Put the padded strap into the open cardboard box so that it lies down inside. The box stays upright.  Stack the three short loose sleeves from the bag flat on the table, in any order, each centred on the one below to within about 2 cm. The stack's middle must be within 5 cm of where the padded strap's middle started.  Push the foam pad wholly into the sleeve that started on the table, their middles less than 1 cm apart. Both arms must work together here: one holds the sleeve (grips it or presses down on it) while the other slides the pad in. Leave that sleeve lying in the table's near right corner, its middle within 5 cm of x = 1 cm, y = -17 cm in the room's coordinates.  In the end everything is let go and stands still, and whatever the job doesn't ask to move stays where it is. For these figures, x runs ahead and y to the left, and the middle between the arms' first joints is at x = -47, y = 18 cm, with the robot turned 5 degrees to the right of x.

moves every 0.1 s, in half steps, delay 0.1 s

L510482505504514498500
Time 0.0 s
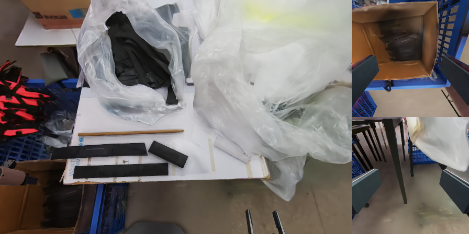C568 R563663236503533594600505495078e569642083 L360669260500600495600499495078e350646203

L521462515508530496500
L533438524514546493500
L544420528518560493500
L550412531520568491494
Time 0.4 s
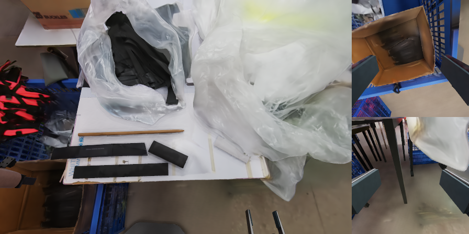C568 R563663236503533594600505495078e569642083 L366658263503600501593497463078e349642208

L552412533520570491494
L558418533519568489495
L564422533517570489500
L576430536513570485500
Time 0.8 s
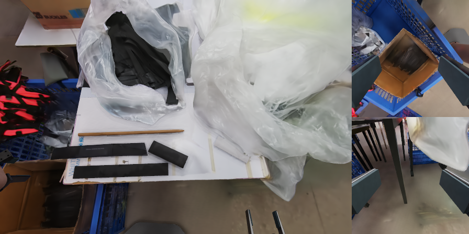C568 R563663236503533594600505495078e569642083 L378642269513599508560499420071e348633218

L586438538509570484500
L586448536507564484500
L582458532505558486500
L559470525503540490500
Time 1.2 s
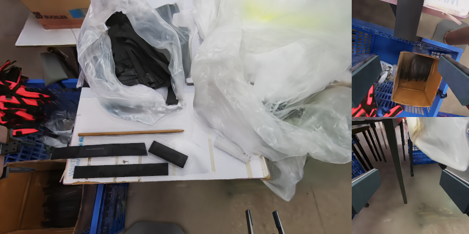C568 R563663236503533594600505495078e569642083 L394632276526596502515498401071e350623226

L541478516504526492500
L522488509504514496500
L510494503
L504494502
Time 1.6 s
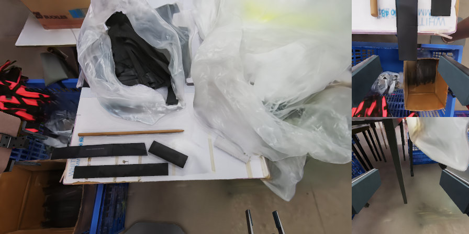C568 R563663236503533594600505495078e569642083 L399630278529596500503499400071e352619229

L504494502
L504496502
L504496502
L504496502
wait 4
L506522502498500502490
L514542503498500506490
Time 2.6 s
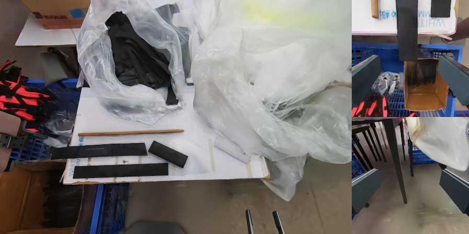C568 R563663236503533594600505495078e569642083 L400630279529596501503500400064e352619229

L518554503500500508491
L518556503500500508493
L514548501498500504495
L510538499
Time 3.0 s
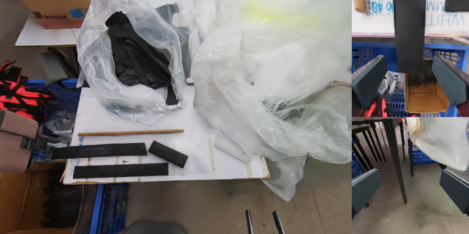C568 R563663236503533594600505495078e569642083 L403641279525597500503500400055e353623227

L504520500500500500478
L502506500500500500479
L500502500500500500494
hold
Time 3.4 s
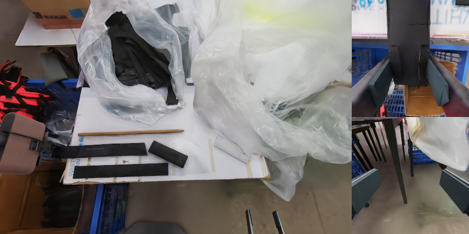C568 R563663236503533594600505495078e569642083 L404644279525597500503499400038e353624226

hold
hold
L500500500500500500506
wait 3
L498474500500500498500
L496448500500500494500
L492410500501500488500
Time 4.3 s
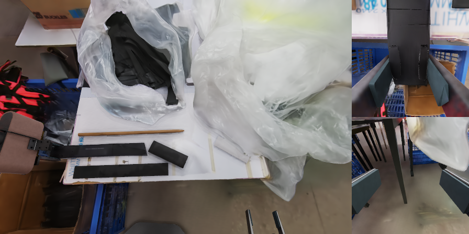C568 R563663236503533594600505495078e569642083 L404639279527596500503499400037e354621228

L490384501501500486500
L488366503501500484500
L488358503501500482500
L482356501503500480500
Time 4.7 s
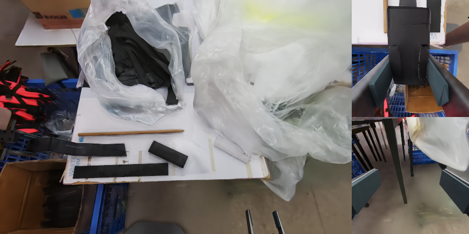C568 R563663236503533594600505495078e569642083 L401613279538593500503499400037e354610234

L476358501503500480500
L434400501501500486500
L396440499500500492500
L380508494500498498500
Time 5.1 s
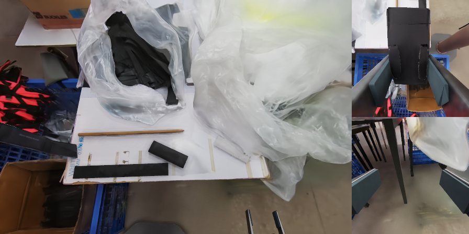C568 R563663236503533594600505495078e569642083 L389592279547588500503499400037e349600237

L381558492500498504500e404540465
L401596479499496510500e411568451
L416614468499496512500
L450626457499500516500
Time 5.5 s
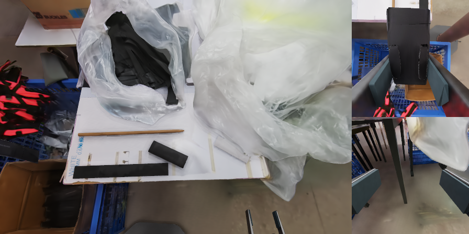C568 R563663236503533594600505495078e569642083 L368608275542591501503500400037e334609229

L471632451497500520500
L489634446497500520500
L497636442499500518500
L501634440499500518500
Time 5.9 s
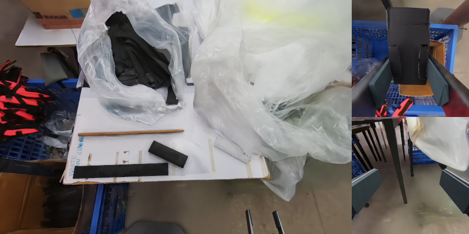C568 R563663236503533594600505495078e569642083 L364635265529596501503500400037e329627215

L503634440497500518500
L503634440497500518500
L501634440499500518500
L501634440499502518500
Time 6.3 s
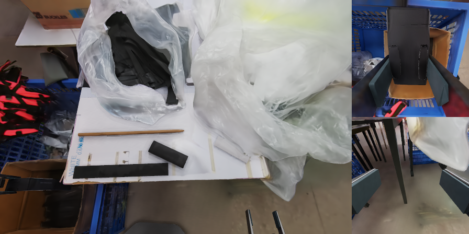C568 R563663236503533594600505495078e569642083 L364663253516599501504500400037e327642197

L503634438497502520500
L495632440497500520500
L487632445497500518500
L472618455497500514500
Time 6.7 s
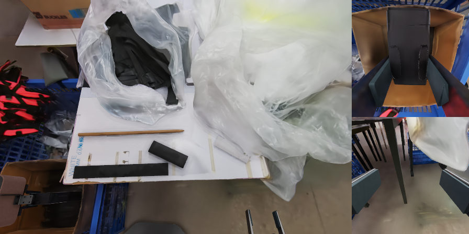C568 R563663236503533594600505495078e569642083 L363690242502600500504500400037e323650179

L460604466499500510500
L443590479498500508500
L433584485498500508500
L427578492498498506500
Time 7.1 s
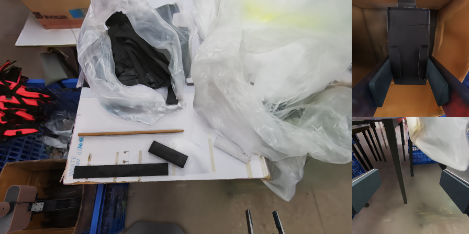C568 R563663236503533594600505495078e569642083 L353710238496600500503500400037e318651167

L425576492498498506500
L424576494498498506500
L426576494498500506500
L424574496498498506500
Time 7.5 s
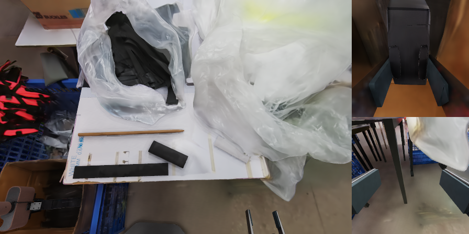C568 R563663236503533594600505495078e569642083 L338726237493600499503500400037e313649162

L426574494498498506500
L426576494500500506500
L426576494500500506500
L426574494498498506500
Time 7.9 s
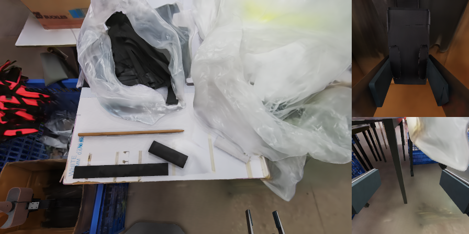C568 R563663236503533594600505495078e569642083 L323741237489599500502500400038e311647160

L424572494498498506500
L436558495
L446544495
L452534497
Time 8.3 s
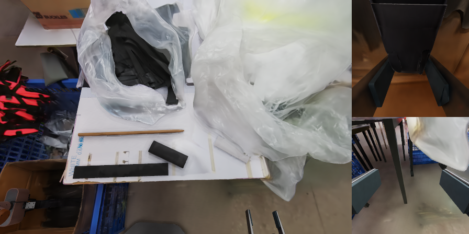C568 R563663236503533594600505495078e569642083 L309754235486599499502499400037e310646161

L450526497
L452520498
L458516498
L478508499
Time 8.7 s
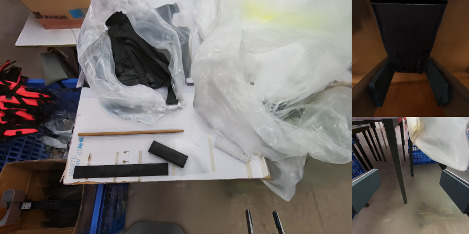C568 R563663236503533594600505495078e569642083 L299758235486599499503499400037e309646163

L494502500
hold
hold
hold
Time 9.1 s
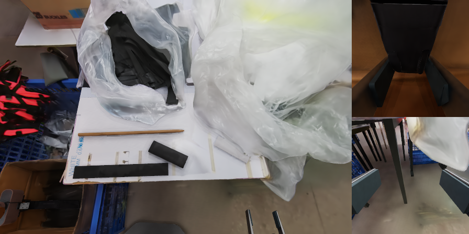C568 R563663236503533594600505495078e569642083 L298759235486599498503499400037e309645164

hold
L500500500500500502514
L500500500500500502513
hold
hold
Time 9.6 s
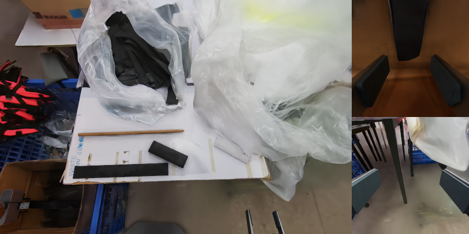C568 R563663236503533594600505495078e569642083 L298759235485599499503499400051e309645163

hold
hold
L506476500
L512452499
L520424507
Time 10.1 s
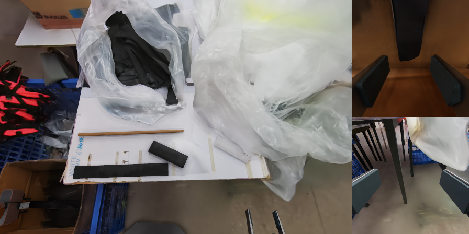C568 R563663236503533594600505495078e569642083 L300754235485599499503499400051e307644162

L529402513500500498500
L542384532501502490500
L552376545501502484500
L557368555501502484500
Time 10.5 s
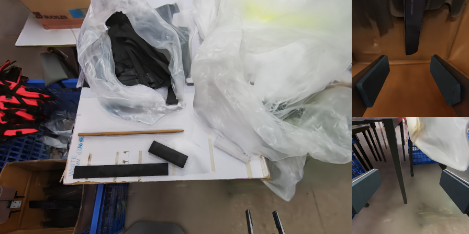C568 R563663236503533594600505495078e569642083 L308732240492600498503498400051e302640163

L557366559501502484500
L559366561503502482500
L559366563503502482500
L561364563503502482500
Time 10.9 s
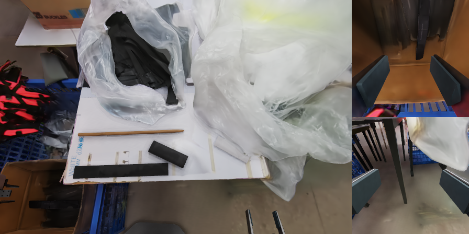C568 R563663236503533594600505495078e569642083 L321704252505600498501498400051e300635174

L563364561501502482500
L567368561501504482500
L571370562503504482500
L577372560503498482500
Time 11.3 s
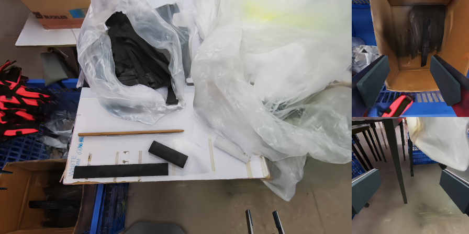C568 R563663236503533594600505495078e569642083 L335676264518598499500499400051e303630190

L581372558503492482500
L585376558503492482500
L589378557505492482500
L593380557505492482500
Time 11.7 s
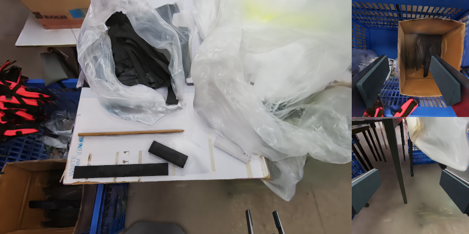C568 R563663236503533594600505495078e569642083 L353651276531595502507500400051e312623207

L595382555503492480500
L597384555503490480500
L597386555503490482500
L605396559503492482500
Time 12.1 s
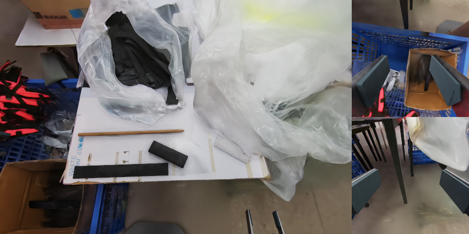C568 R563663236503533594600505495078e569642083 L373627287543590507515500401051e325614222

L615404562503492480500
L619426562507494486500
L619444562514498493500
L621464560516500499500
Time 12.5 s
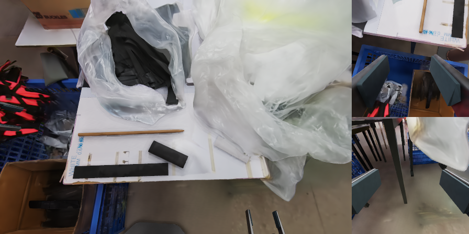C568 R563663236503533594600505495078e569642083 L397612300552584513520503402051e340605233

L621478560516502501500
L623492560516502501500
L625502560516502503500
L625506560516502503500
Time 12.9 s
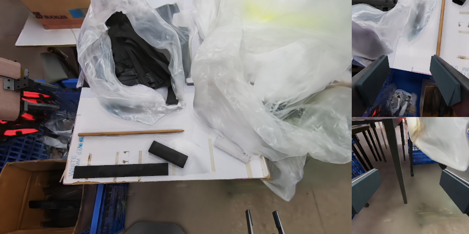C568 R563663236503533594600505495078e569642083 L422609314551583523519516403051e356599239

L625504560516502503500
L619518558516502503500
L615532556514502501500
L589556547506500502500
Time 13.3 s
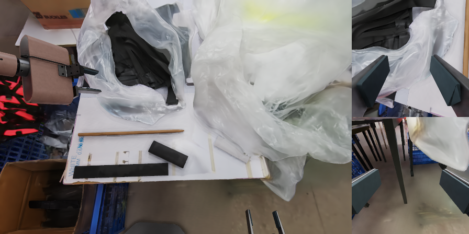C568 R563663236503533594600505495078e569642083 L447613327550580533518527405051e371594240

L564572539
L541560526
L523542515e508484502
L510518507e496488504
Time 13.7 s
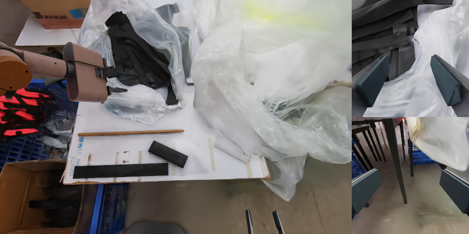C568 R563663236503533594600505495078e569642083 L457625333550580533517528406051e380591240

L500506502
hold
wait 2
L502516508500498498500
L507532516500496498500
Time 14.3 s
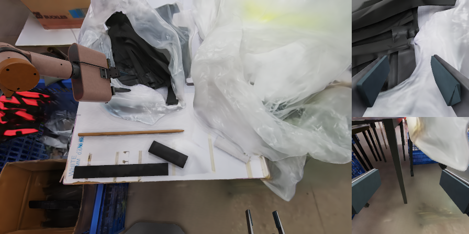C568 R563663236503533594600505495078e569642083 L457626334550580534518528406051e381590240

L507538516
L507538512500496500500
L501532510e494500500
L500528506e492496502
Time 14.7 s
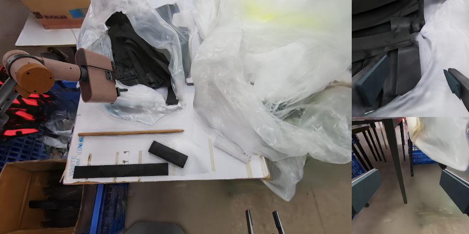C568 R563663236503533594600505495078e569642083 L459634336550579535520528406051e382590240

L496518504
L498504502
hold
hold
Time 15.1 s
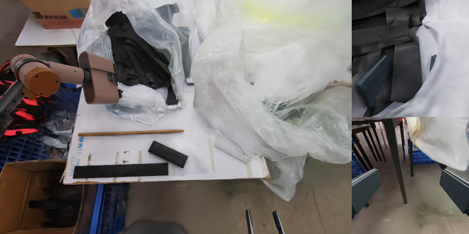C568 R563663236503533594600505495078e569642083 L458636337549580535521528406051e382589240

hold
L500502500
L500504500
L500506500
L500504502
L500504502
L498506500
L500506500e488494505
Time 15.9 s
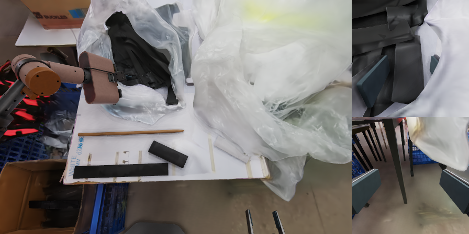C568 R563663236503533594600505495078e569642083 L458636338549580535521528406051e381589240

L500500500
L500500500
hold
hold
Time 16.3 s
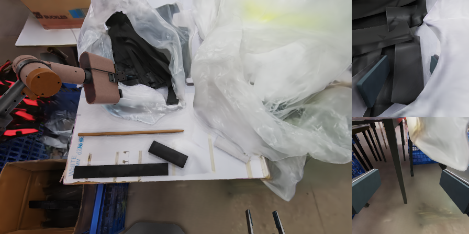C568 R563663236503533594600505495078e569642083 L459636338550579535521529406051e380588241

L500500500500500500478
L500500500500500500478
L500502500500500500492
L500500500500500500493
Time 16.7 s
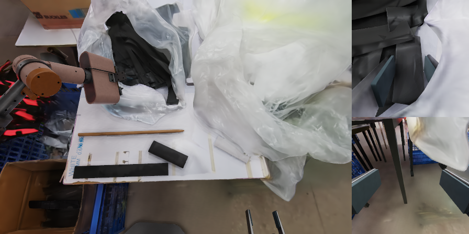C568 R563663236503533594600505495078e569642083 L459636338550579535521529407035e381588241

L500500500500500500494
L500500500500500500504
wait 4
L506478496
L512456493
L521430489
L527412485
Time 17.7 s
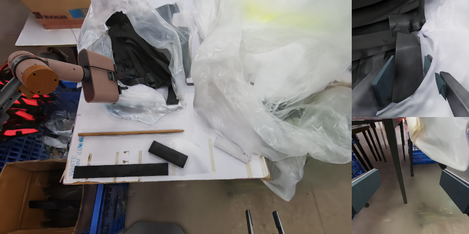C568 R563663236503533594600505495078e569642083 L460629336549580535521528406035e380585241

L510412453494506498500
L490418422486510497500
L457458402476514495500
L432496389470518494500
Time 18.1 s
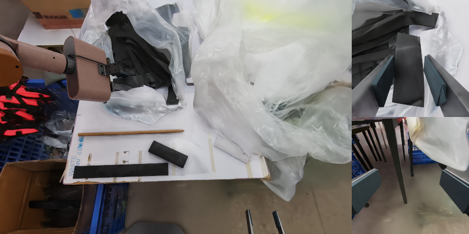C568 R563663236503533594600505495078e569642083 L460614321553582523515517403035e374585242

L424522388472516493500
L426534390476512495500
L434550395486506499500
L443560401
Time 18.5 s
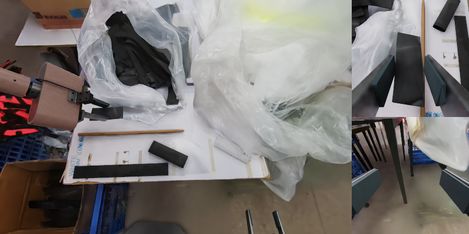C568 R563663236503533594600505495078e569642083 L445620298557582504508499400035e359599239

L451562410
L458558420e453588450
L473552447e474568459
L486548471
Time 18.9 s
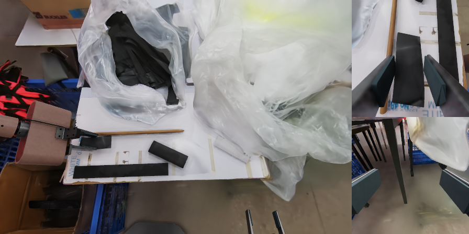C568 R563663236503533594600505495078e569642083 L437633281556583503506499400035e348615231

L493540488
L498538496
L500522500
L500506500
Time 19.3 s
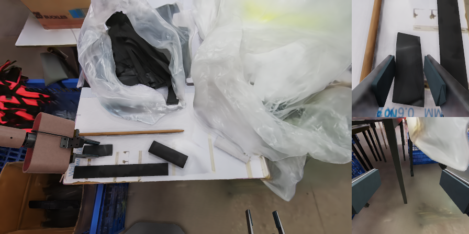C568 R563663236503533594600505495078e569642083 L436640280556583503507498400035e346621227

hold
hold
L500500500502500500514
L500500500502500500514
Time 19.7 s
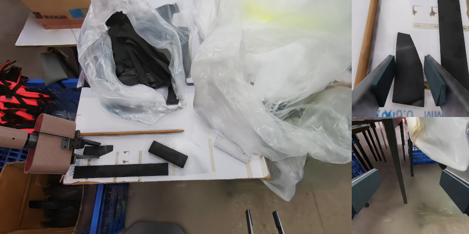C568 R563663236503533594600505495078e569642083 L436640280556583503507499400044e346621227

L498498500500500500505
hold
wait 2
L498478502500500500505
L496456504500500500505
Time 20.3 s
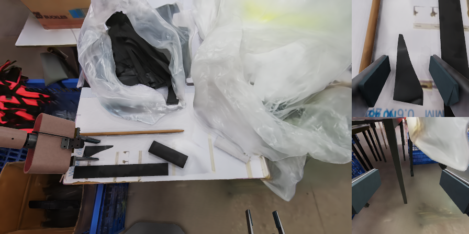C568 R563663236503533594600505495078e569642083 L436638280556583503507499400052e346619228

L505430518502498498512
L514414531504494498511
L543426566516476493507
L567446595526462491505
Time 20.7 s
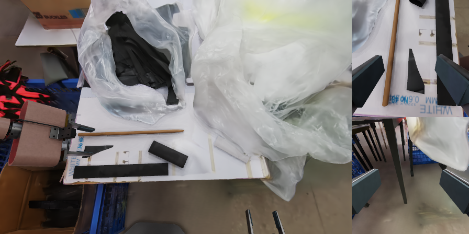C568 R563663236503533594600505495078e569642083 L439623289558581513516504401067e351613232

L579458600528460491506
L581460602528458491505
L582470604528456491506
L584478606530456490505
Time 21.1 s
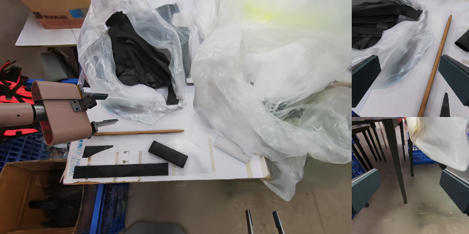C568 R563663236503533594600505495078e569642083 L455615311553570547549521415077e364611235

L577504598518474495500
L571528590506492500500e553450517
L554540579e535446518
L542546568
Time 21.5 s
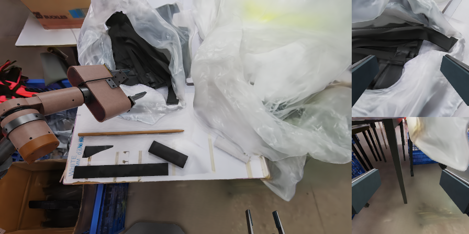C568 R563663236503533594600505495078e569642083 L470619331548564560559526424078e377606236

L528536547
L518526531
L511512513e502480506
L504502502e490488507
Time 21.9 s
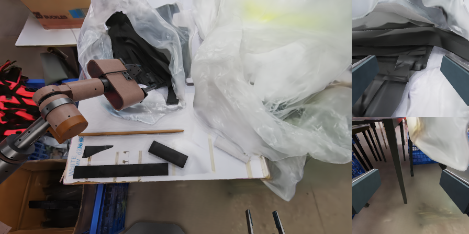C568 R563663236503533594600505495078e569642083 L474625338548565559559526424078e383600237

hold
hold
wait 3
L508518508
L517536515
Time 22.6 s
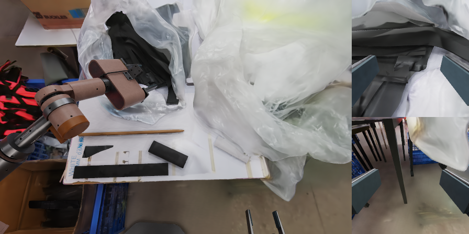C568 R563663236503533594600505495078e569642083 L475625339548564560559526424078e383599237

L515542515
L511542513500498498500
L505536512e502494502
L500532508e496492504
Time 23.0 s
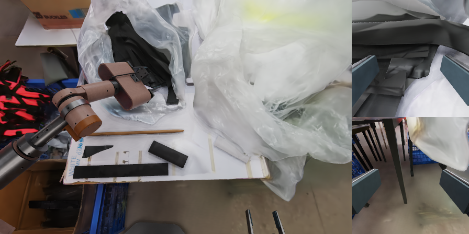C568 R563663236503533594600505495078e569642083 L478634341549564560560525424078e386599237

L496518506500500502483
L498506502500500502483
L500502500500500500494
L500500500500500500495
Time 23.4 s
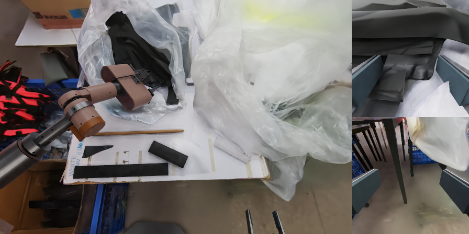C568 R563663236503533594600505495078e569642083 L477636343548564560560526424066e385598237

L500500500500500500495
hold
L500500500500500500506
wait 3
L497480490
L493460480
L487434479
L481418479
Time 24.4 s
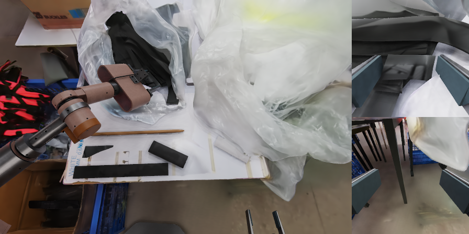C568 R563663236503533594600505495078e569642083 L476629339548565560560526424066e382598238

L462422462498488496500
L447432443494476494500
L436460427488456493500
L430484418483436487500
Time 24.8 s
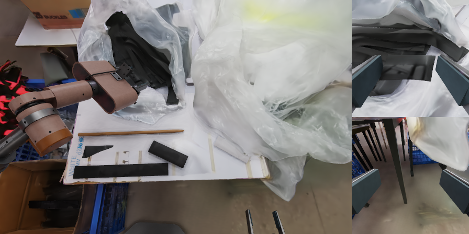C568 R563663236503533594600505495078e569642083 L465615329537566565577517438066e376601238

L427500410481434487500
L427506404481434487500
L433516403483446489500
L439524403488460493500
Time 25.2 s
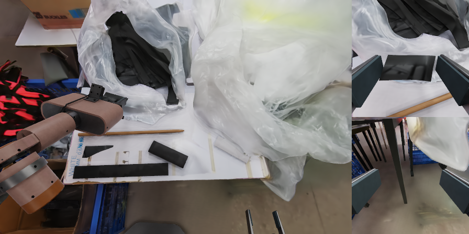C568 R563663236503533594600505495078e569642083 L449617309512573567598502480066e376610234

L443538403494478496500
L449550401e452566470
L455554410e452564466
L460550422
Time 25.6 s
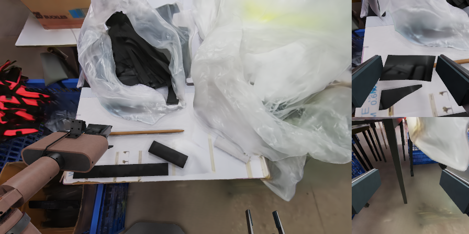C568 R563663236503533594600505495078e569642083 L438626289506575566599500490066e372621228

L475546447
L486544471
L493540486e496542466
L498538496e504540466
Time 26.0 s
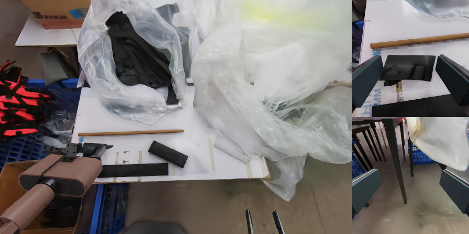C568 R563663236503533594600505495078e569642083 L434635281506575566599501490066e367630223

L502524498
L500508500
hold
hold
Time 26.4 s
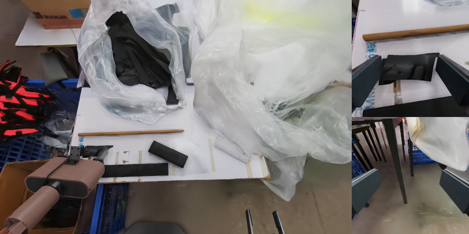C568 R563663236503533594600505495078e569642083 L434638281506575566599500490066e367634219

L500500500500502500514
L500500500500500500510
hold
hold
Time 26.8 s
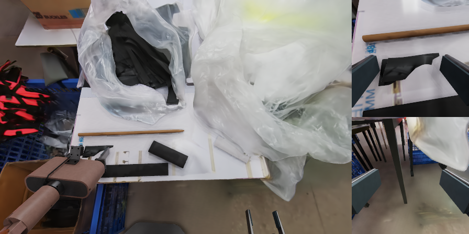C568 R563663236503533594600505495078e569642083 L435637281507575566599500489076e368633220

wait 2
L498474502
L496450504
L503426522502508502492
L510414538504516502492
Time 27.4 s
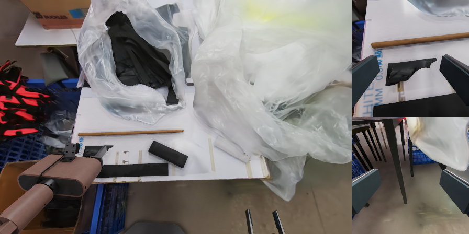C568 R563663236503533594600505495078e569642083 L434629283507575566599502487071e367628224

L528426575510544505494
L544446606515570513500
L542454620517574513500
L544458624515574513500
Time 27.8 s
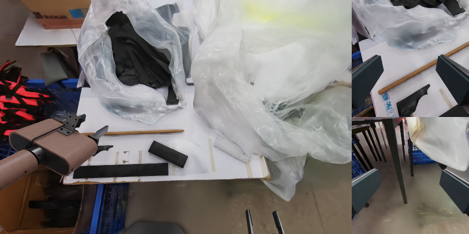C568 R563663236503533594600505495078e569642083 L444616302532571563582513444066e362615232

L542464622515572513495
L540466620515572511495
L532488618508552508500
L526508617502528502500e571426522
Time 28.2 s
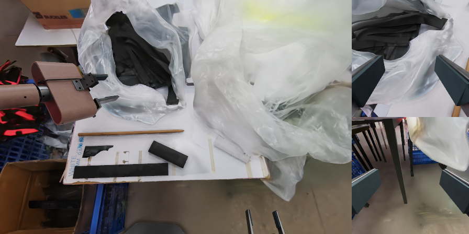C568 R563663236503533594600505495078e569642083 L452611327555569548541528413062e360598239

L521530601500512500500e581448512
L515550589
L509544562
L506528538
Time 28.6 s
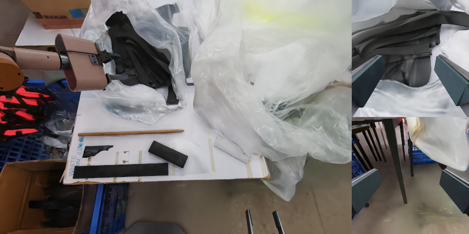C568 R563663236503533594600505495078e569642083 L455620345557569544535528411062e372588242

L503512518
L502502504
hold
hold
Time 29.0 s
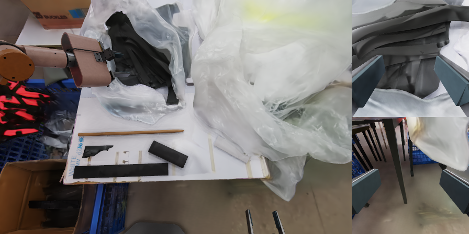C568 R563663236503533594600505495078e569642083 L456621348557569544536528411062e376584242

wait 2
L500518506
L499538512
L499544512
L499542510
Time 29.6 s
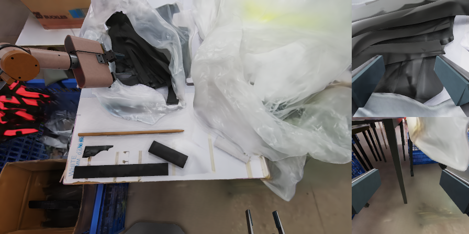C568 R563663236503533594600505495078e569642083 L455627349557569544535528411062e378584242

L498534508
L498530508
L498516504500500500468
L500504500500500500468
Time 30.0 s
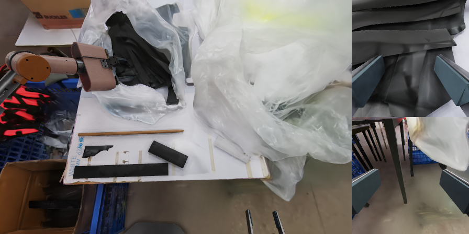C568 R563663236503533594600505495078e569642083 L455632351557569545535528411042e381583241

L500502500500500500488
L500502500500500500492
L500500500500500500492
L500500500500500500492
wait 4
L506480496
L512460493
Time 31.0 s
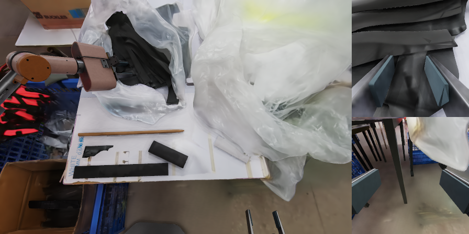C568 R563663236503533594600505495078e569642083 L456631350557569544536527411038e381582241

L519440489
L527426483
L515428447494502500490
L502438414488502499490
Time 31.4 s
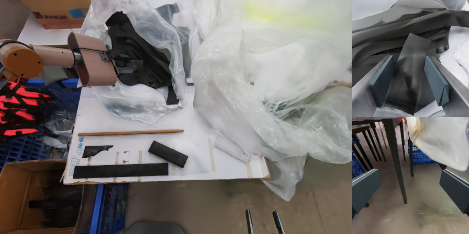C568 R563663236503533594600505495078e569642083 L461617345558570542537524410038e377584242

L476470393486504497490
L460498382480504497490
L452510378478504495490
L450516380478504495490
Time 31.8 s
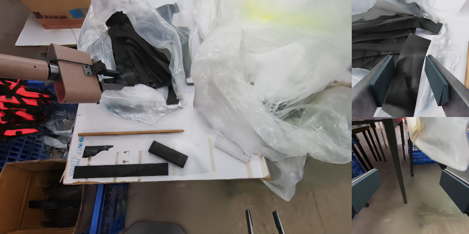C568 R563663236503533594600505495078e569642083 L454614320560573531536510407037e362596240

L450524384482504497490
L452530388488504497490e444580463
L450540394e445588453
L451550400
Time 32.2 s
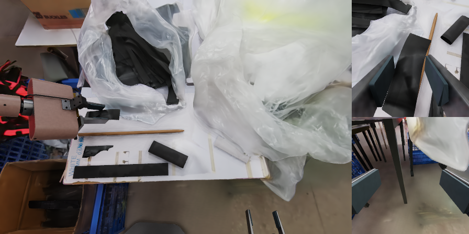C568 R563663236503533594600505495078e569642083 L444620297563575522534499406037e349611233

L457550414
L464546428
L476542455
L487542475
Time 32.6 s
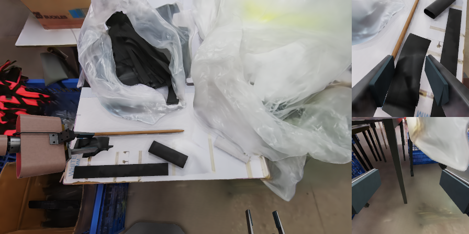C568 R563663236503533594600505495078e569642083 L436631282563575522534499406037e340623224

L495538488
L498536496
L500520500
L500506500
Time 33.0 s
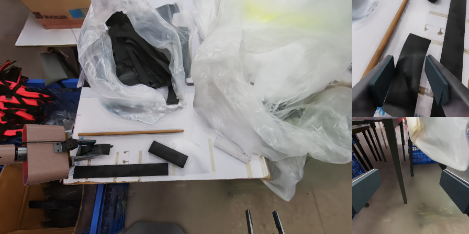C568 R563663236503533594600505495078e569642083 L436637280563575521534499406037e338627221

hold
hold
R494476506504490500500 L500500500500500500514
R487452515510480499500 L500500500500500500513
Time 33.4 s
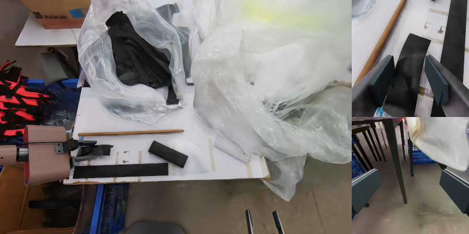C568 R562661236501532595600505498078e577641085 L436637280563575521534499406046e338627221

R477420525518466499500 L504478502
R470396532522456499500 L506458500
R462386544526446499500 L524440501502504498500
R455384554530440496500 L540432500502510496500
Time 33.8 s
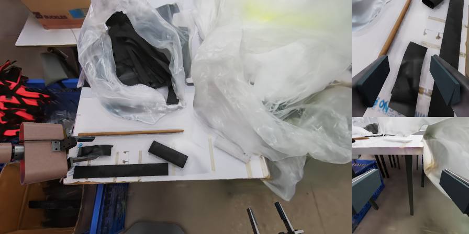C568 R556639244471515595596505528078e610628099 L438629281563575521532500405050e340624224

R464426548495452476495 L564454499499534484500
R478466539462466456495 L578480498499556472500
R480474537451474448493 L586496500494558468505
R480470541447476447494e477556707 L594502499492558470505
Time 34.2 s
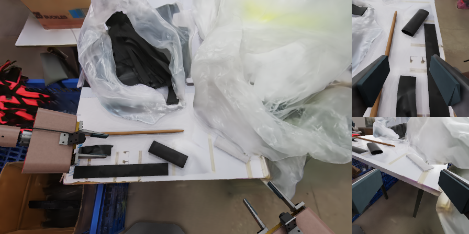C568 R550632252453541578584493554071e637611135 L453624280578563496496498400053e351617230

R468474542445472447492e432572764 L594502499492558470500
R462474546441470445494e398536810 L592500497492558470500
R460474548437468441493e368486817 L588504499493536482500
R456474548437468441494e345442790 L584512500494512494500
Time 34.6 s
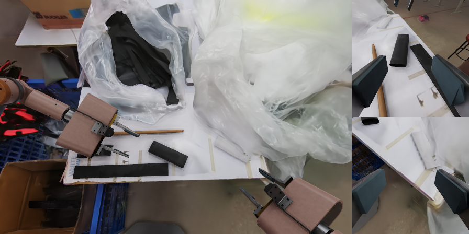C568 R546631260465581546570490570061e622616178 L472625280580547464459500409055e371606236

R462476546441470445492e328432729 L562512499
R466486544445474449493 L542508500
R467498550462484466500 L520504499
R465504558475492483500 L506500500e492488506
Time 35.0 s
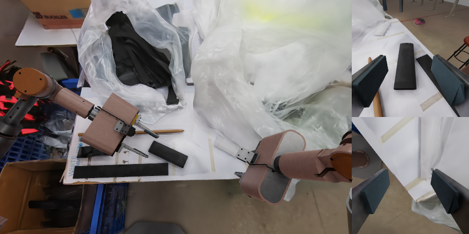C568 R541629270494600508552497585054e590609217 L482627279580546461457499410055e381599237

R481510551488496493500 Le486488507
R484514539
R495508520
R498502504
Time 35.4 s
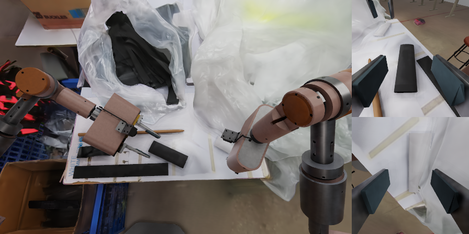C568 R539632278497600501552500586054e573609223 L482626280580546462457500410055e380598238

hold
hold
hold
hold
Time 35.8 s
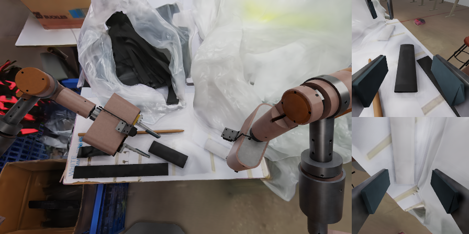C568 R539632278497600502552500586054e572609223 L482626280580546461457500410055e380598238

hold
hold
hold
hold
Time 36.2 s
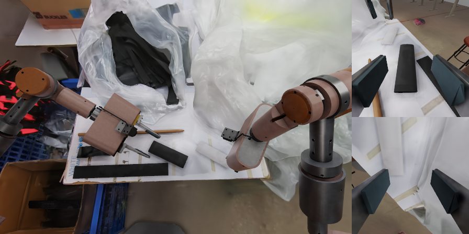C568 R539632278497600502552500586054e572610223 L482626280580546461457499410055e381597238

R483512489 L506520502
R465524478 L512538503
R465534478 L512544501
R471540481500496500500e469540482 L512542501
R484538491e471538483 L506536502
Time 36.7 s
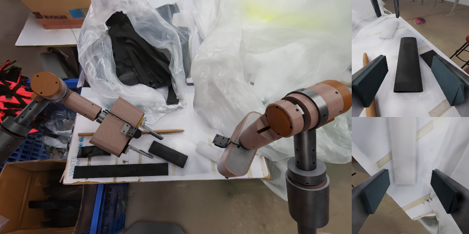C568 R533638274497600502550499586054e569615221 L484635280580546461457500410055e384597238

R494534496 L502530500
R500520498500502500475 L502516500498500500484
R500508498500502500475 L502504498498500500484
R500502500500500500492 L500498500500500500495e494500502
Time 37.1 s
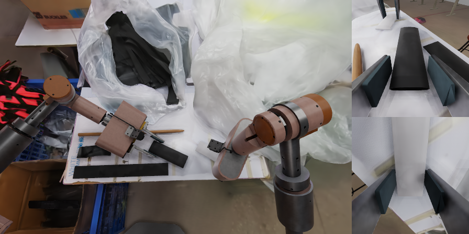C568 R531642274497600502550500586034e566619219 L484639281580546461457499410044e386595237

hold
L500502500500500500495
L500500500500500500505
R500500500500500500506
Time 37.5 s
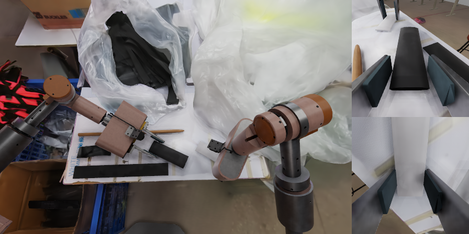C568 R531642274497600502550500586034e567619219 L484639280580546461457499410044e385596237

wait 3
R508476498 L496482500500498500500
R516454495 L494462500500494500500
R528462499500474500500 L502474494502474500500
R538480504500450500500 L511492485502456500500
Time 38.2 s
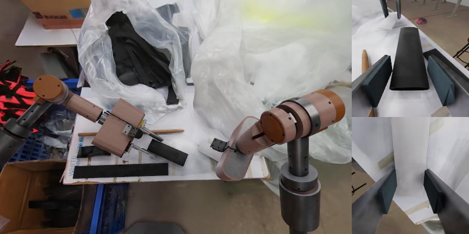C568 R534636274496600502542500591034e569617220 L485633282584546470467498406044e378604236

R544490506500448500500e528490501 L511506475504456498500
R544496504500450500500e524496497 L513506475504460498500e420568466
R520500503500470500500 L521508483504476500500e459526486
R500506502500486500500 L525506485504496500500
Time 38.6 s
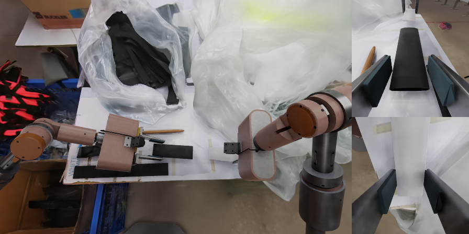C568 R542635274496600501510500600035e573614220 L488634277589546494494499400044e363620230

R494504500500494500500 L516502493
Re488504501 L504500500
Re490504501
hold
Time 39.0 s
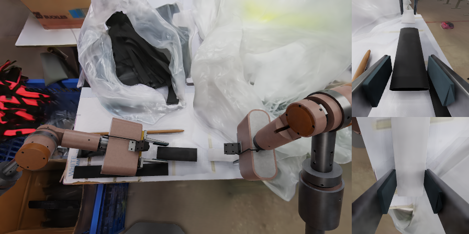C568 R541635275496600501507499600035e573615220 L490634277589546494494499400044e363621229

hold
hold
R496504498
R492506496
R490506497
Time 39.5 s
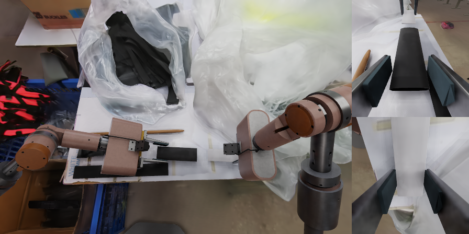C568 R540636274496600501506500600035e572615220 L490634277589546494494499400044e363621229

R492504498
R490502501e476510499
R488502501e470510500
R484500499
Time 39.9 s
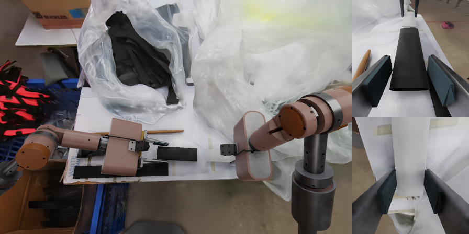C568 R538637274497600501507500600035e569616220 L490634277589546494494499400044e363621229

R490500499
R492500500
R490500501
R486500501e474504501
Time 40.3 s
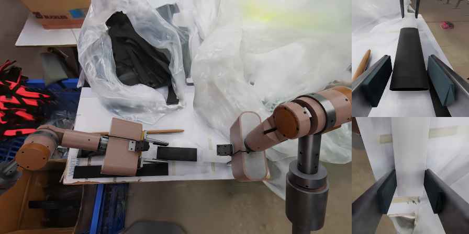C568 R536637274496600501506500600035e566617220 L490634277589546494494499400044e363621229

R490500501e474506499
R490500501
R488500501
R486500501
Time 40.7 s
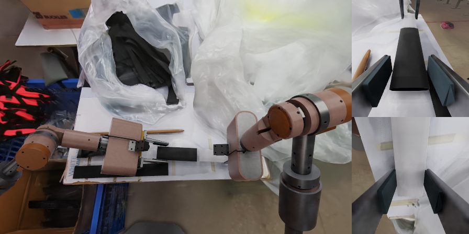C568 R534637274496600501506499600035e563618220 L490634277589546494494499400044e363621229

R486500501
R486500501
R488500501e474504499
R494500500e478504499
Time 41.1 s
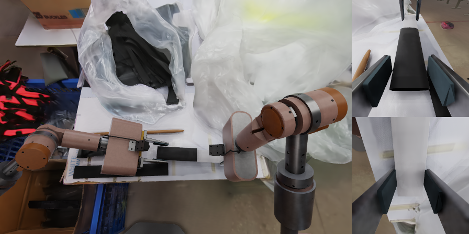C568 R532637275497600501506499600035e561618220 L490634277589546494494499400044e363621229

R496500500
hold
hold
R480500501
R460500502
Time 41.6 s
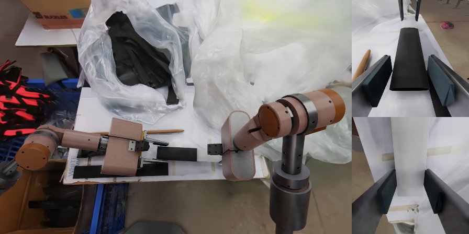C568 R530637274496600501507500600035e557618220 L490634277589546494494499400044e363621229

R450500503
R444498503
R454498502
R464500502
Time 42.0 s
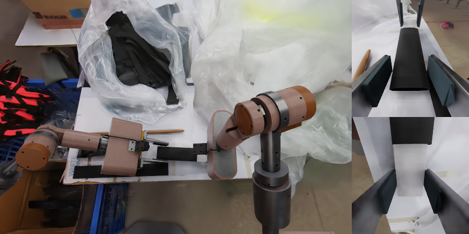C568 R519636275496600500506500600035e552617221 L490634277589546494494499400044e363621229

R480500501500498500514
R494500500500500500510
hold
hold
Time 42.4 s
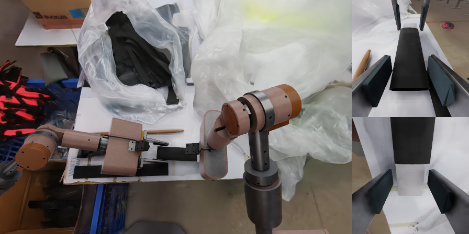C568 R517636275496600500506500600045e551617221 L490634277589546494494499400044e363621229

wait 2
R532500498501500522500
R562500497502500542500
R566504497502502542500
R554508497502502536500
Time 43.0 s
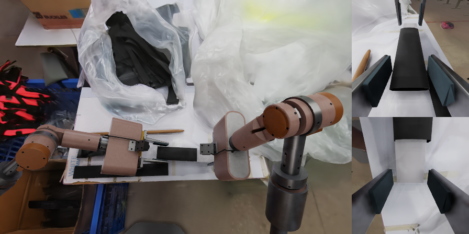C568 R526637274474597501506500600045e557621218 L490634277589546494494499400044e363621229

R528508499501502520486e513522483
R506508500500502506486e492510492
R482502501500500502480
R466500500500500500483
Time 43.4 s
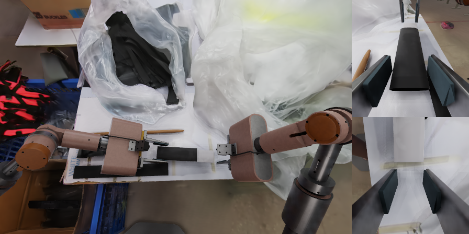C568 R528638274465594502506500600021e559625215 L490634277589546494494499400044e363621229

R456500502500500500479
R452500502500498500482
R456500502
R460500502
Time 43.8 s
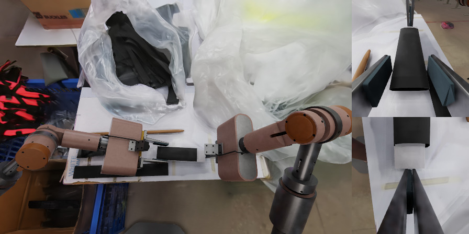C568 R519638275465594502506500600000e554625215 L490634277589546494494499400044e363621229

R468500502
R476500501
R488500501
hold
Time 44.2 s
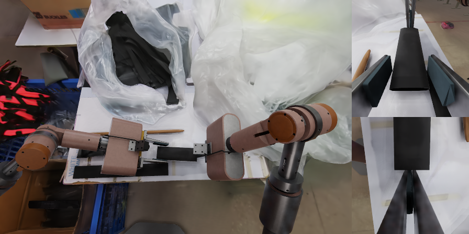C568 R514638275465594502506500600000e551624216 L490634277589546494494499400044e363621229

hold
hold
R520494493
R539488486
R559482475502506508514 L526500495500498500500
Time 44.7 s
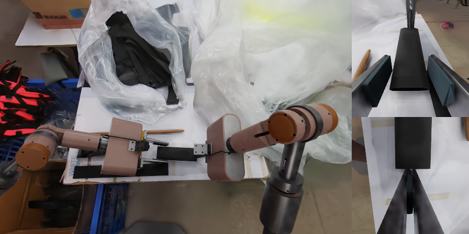C568 R517637274466594502506500600000e553626214 L490634277589546494494499400044e365621229

R574476466505512516507 L550500489500496500500
R584474454512526533507 L573502482502496500500
R587472445517538549509 L587502479502496500500e558488503
R591474441517542555514 L593502477500496500500e564486501
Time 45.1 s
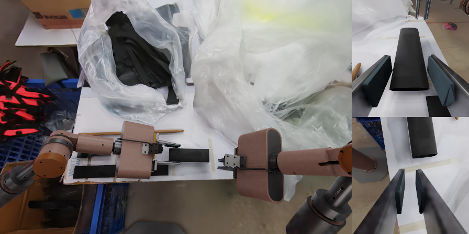C568 R533631265447583517524495597016e560634207 L504635274589546498498499400044e373620229

R591472441519542555512 L591502479500496502500
R579476448516536547511 L591502479500496500500
R568480456512530539508 L593500479502496500500
R546486470509522528505e500526460 L577504482500496500500
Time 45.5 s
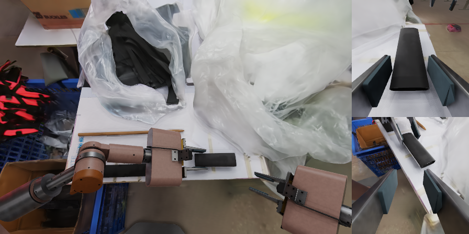C568 R550625254430558542550498587035e561645194 L523635271589546501502499400044e385616229

R531492478507514520500e502520470 L561506485
R515498489503506510500 L542514492
R506500498 L526520499
L512514501
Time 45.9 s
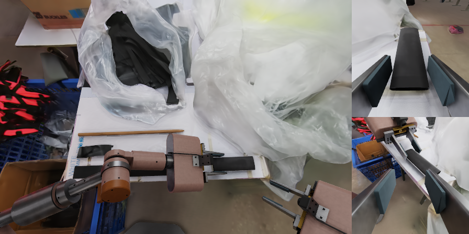C568 R554624251428550548555500583038e561648189 L533638269589546502503499400044e393612229

L502504500
hold
hold
hold
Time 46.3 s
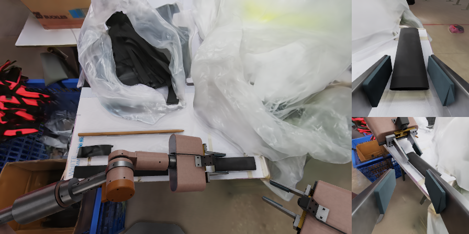C568 R554624251428550548555500583038e561648189 L533638269589546502503499400044e393610230

L500500500500498500514
L500500500502498500514
hold
hold
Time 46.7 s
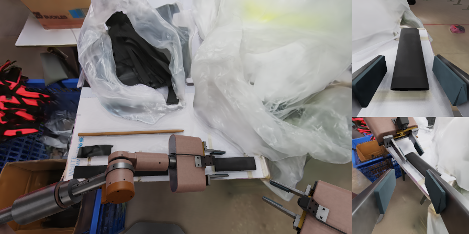C568 R554624251428550548555500583038e561648189 L533638269589546503504500400057e392609230

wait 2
L492482500
L482464499
L460450500e470514504
L442442499e458522502
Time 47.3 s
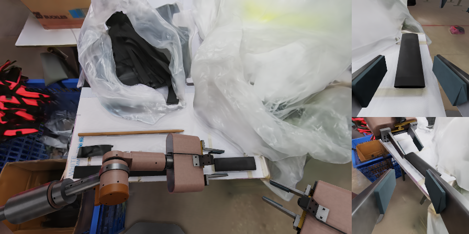C568 R554624251428550548555500583038e561648189 L529632269589546503504500400057e388609232

L436444499
L434452499
L448466501
L466478502e482514495
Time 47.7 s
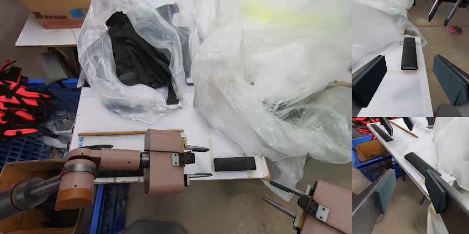C568 R554624251428550548555500583038e561648189 L516622269589546504504500400057e379612233

L484490501e500516492
L496496500
hold
hold
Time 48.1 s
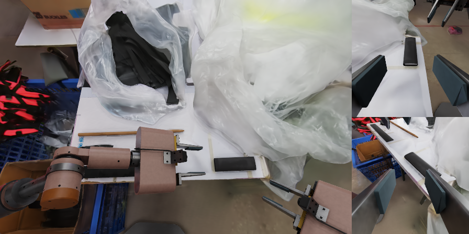C568 R554624251428550548555500583038e561648189 L514621269589546504504500400057e377613233

hold
hold
hold
hold
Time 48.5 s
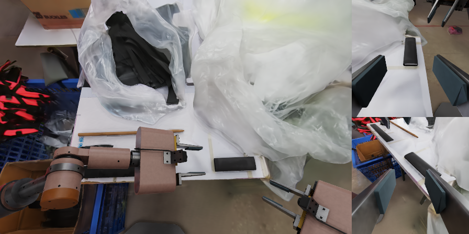C568 R554624251428550548555500583038e561648189 L514621269589546504504500400057e377613233

hold
hold
hold
hold
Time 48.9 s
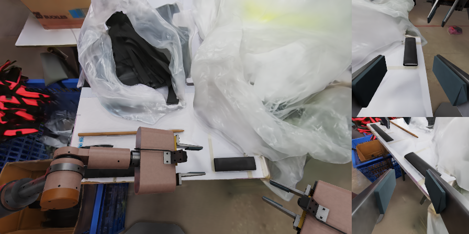C568 R554624251428550548555500583038e561648189 L514621269589546504504500400057e377613233

hold
hold
hold
hold
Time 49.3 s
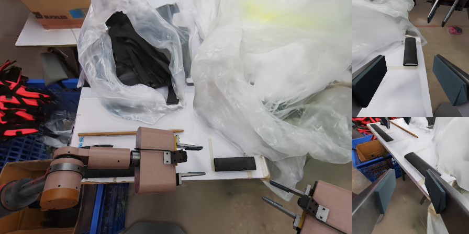C568 R554624251428550548555500583038e561648189 L514621269589546504504500400057e377613233

done
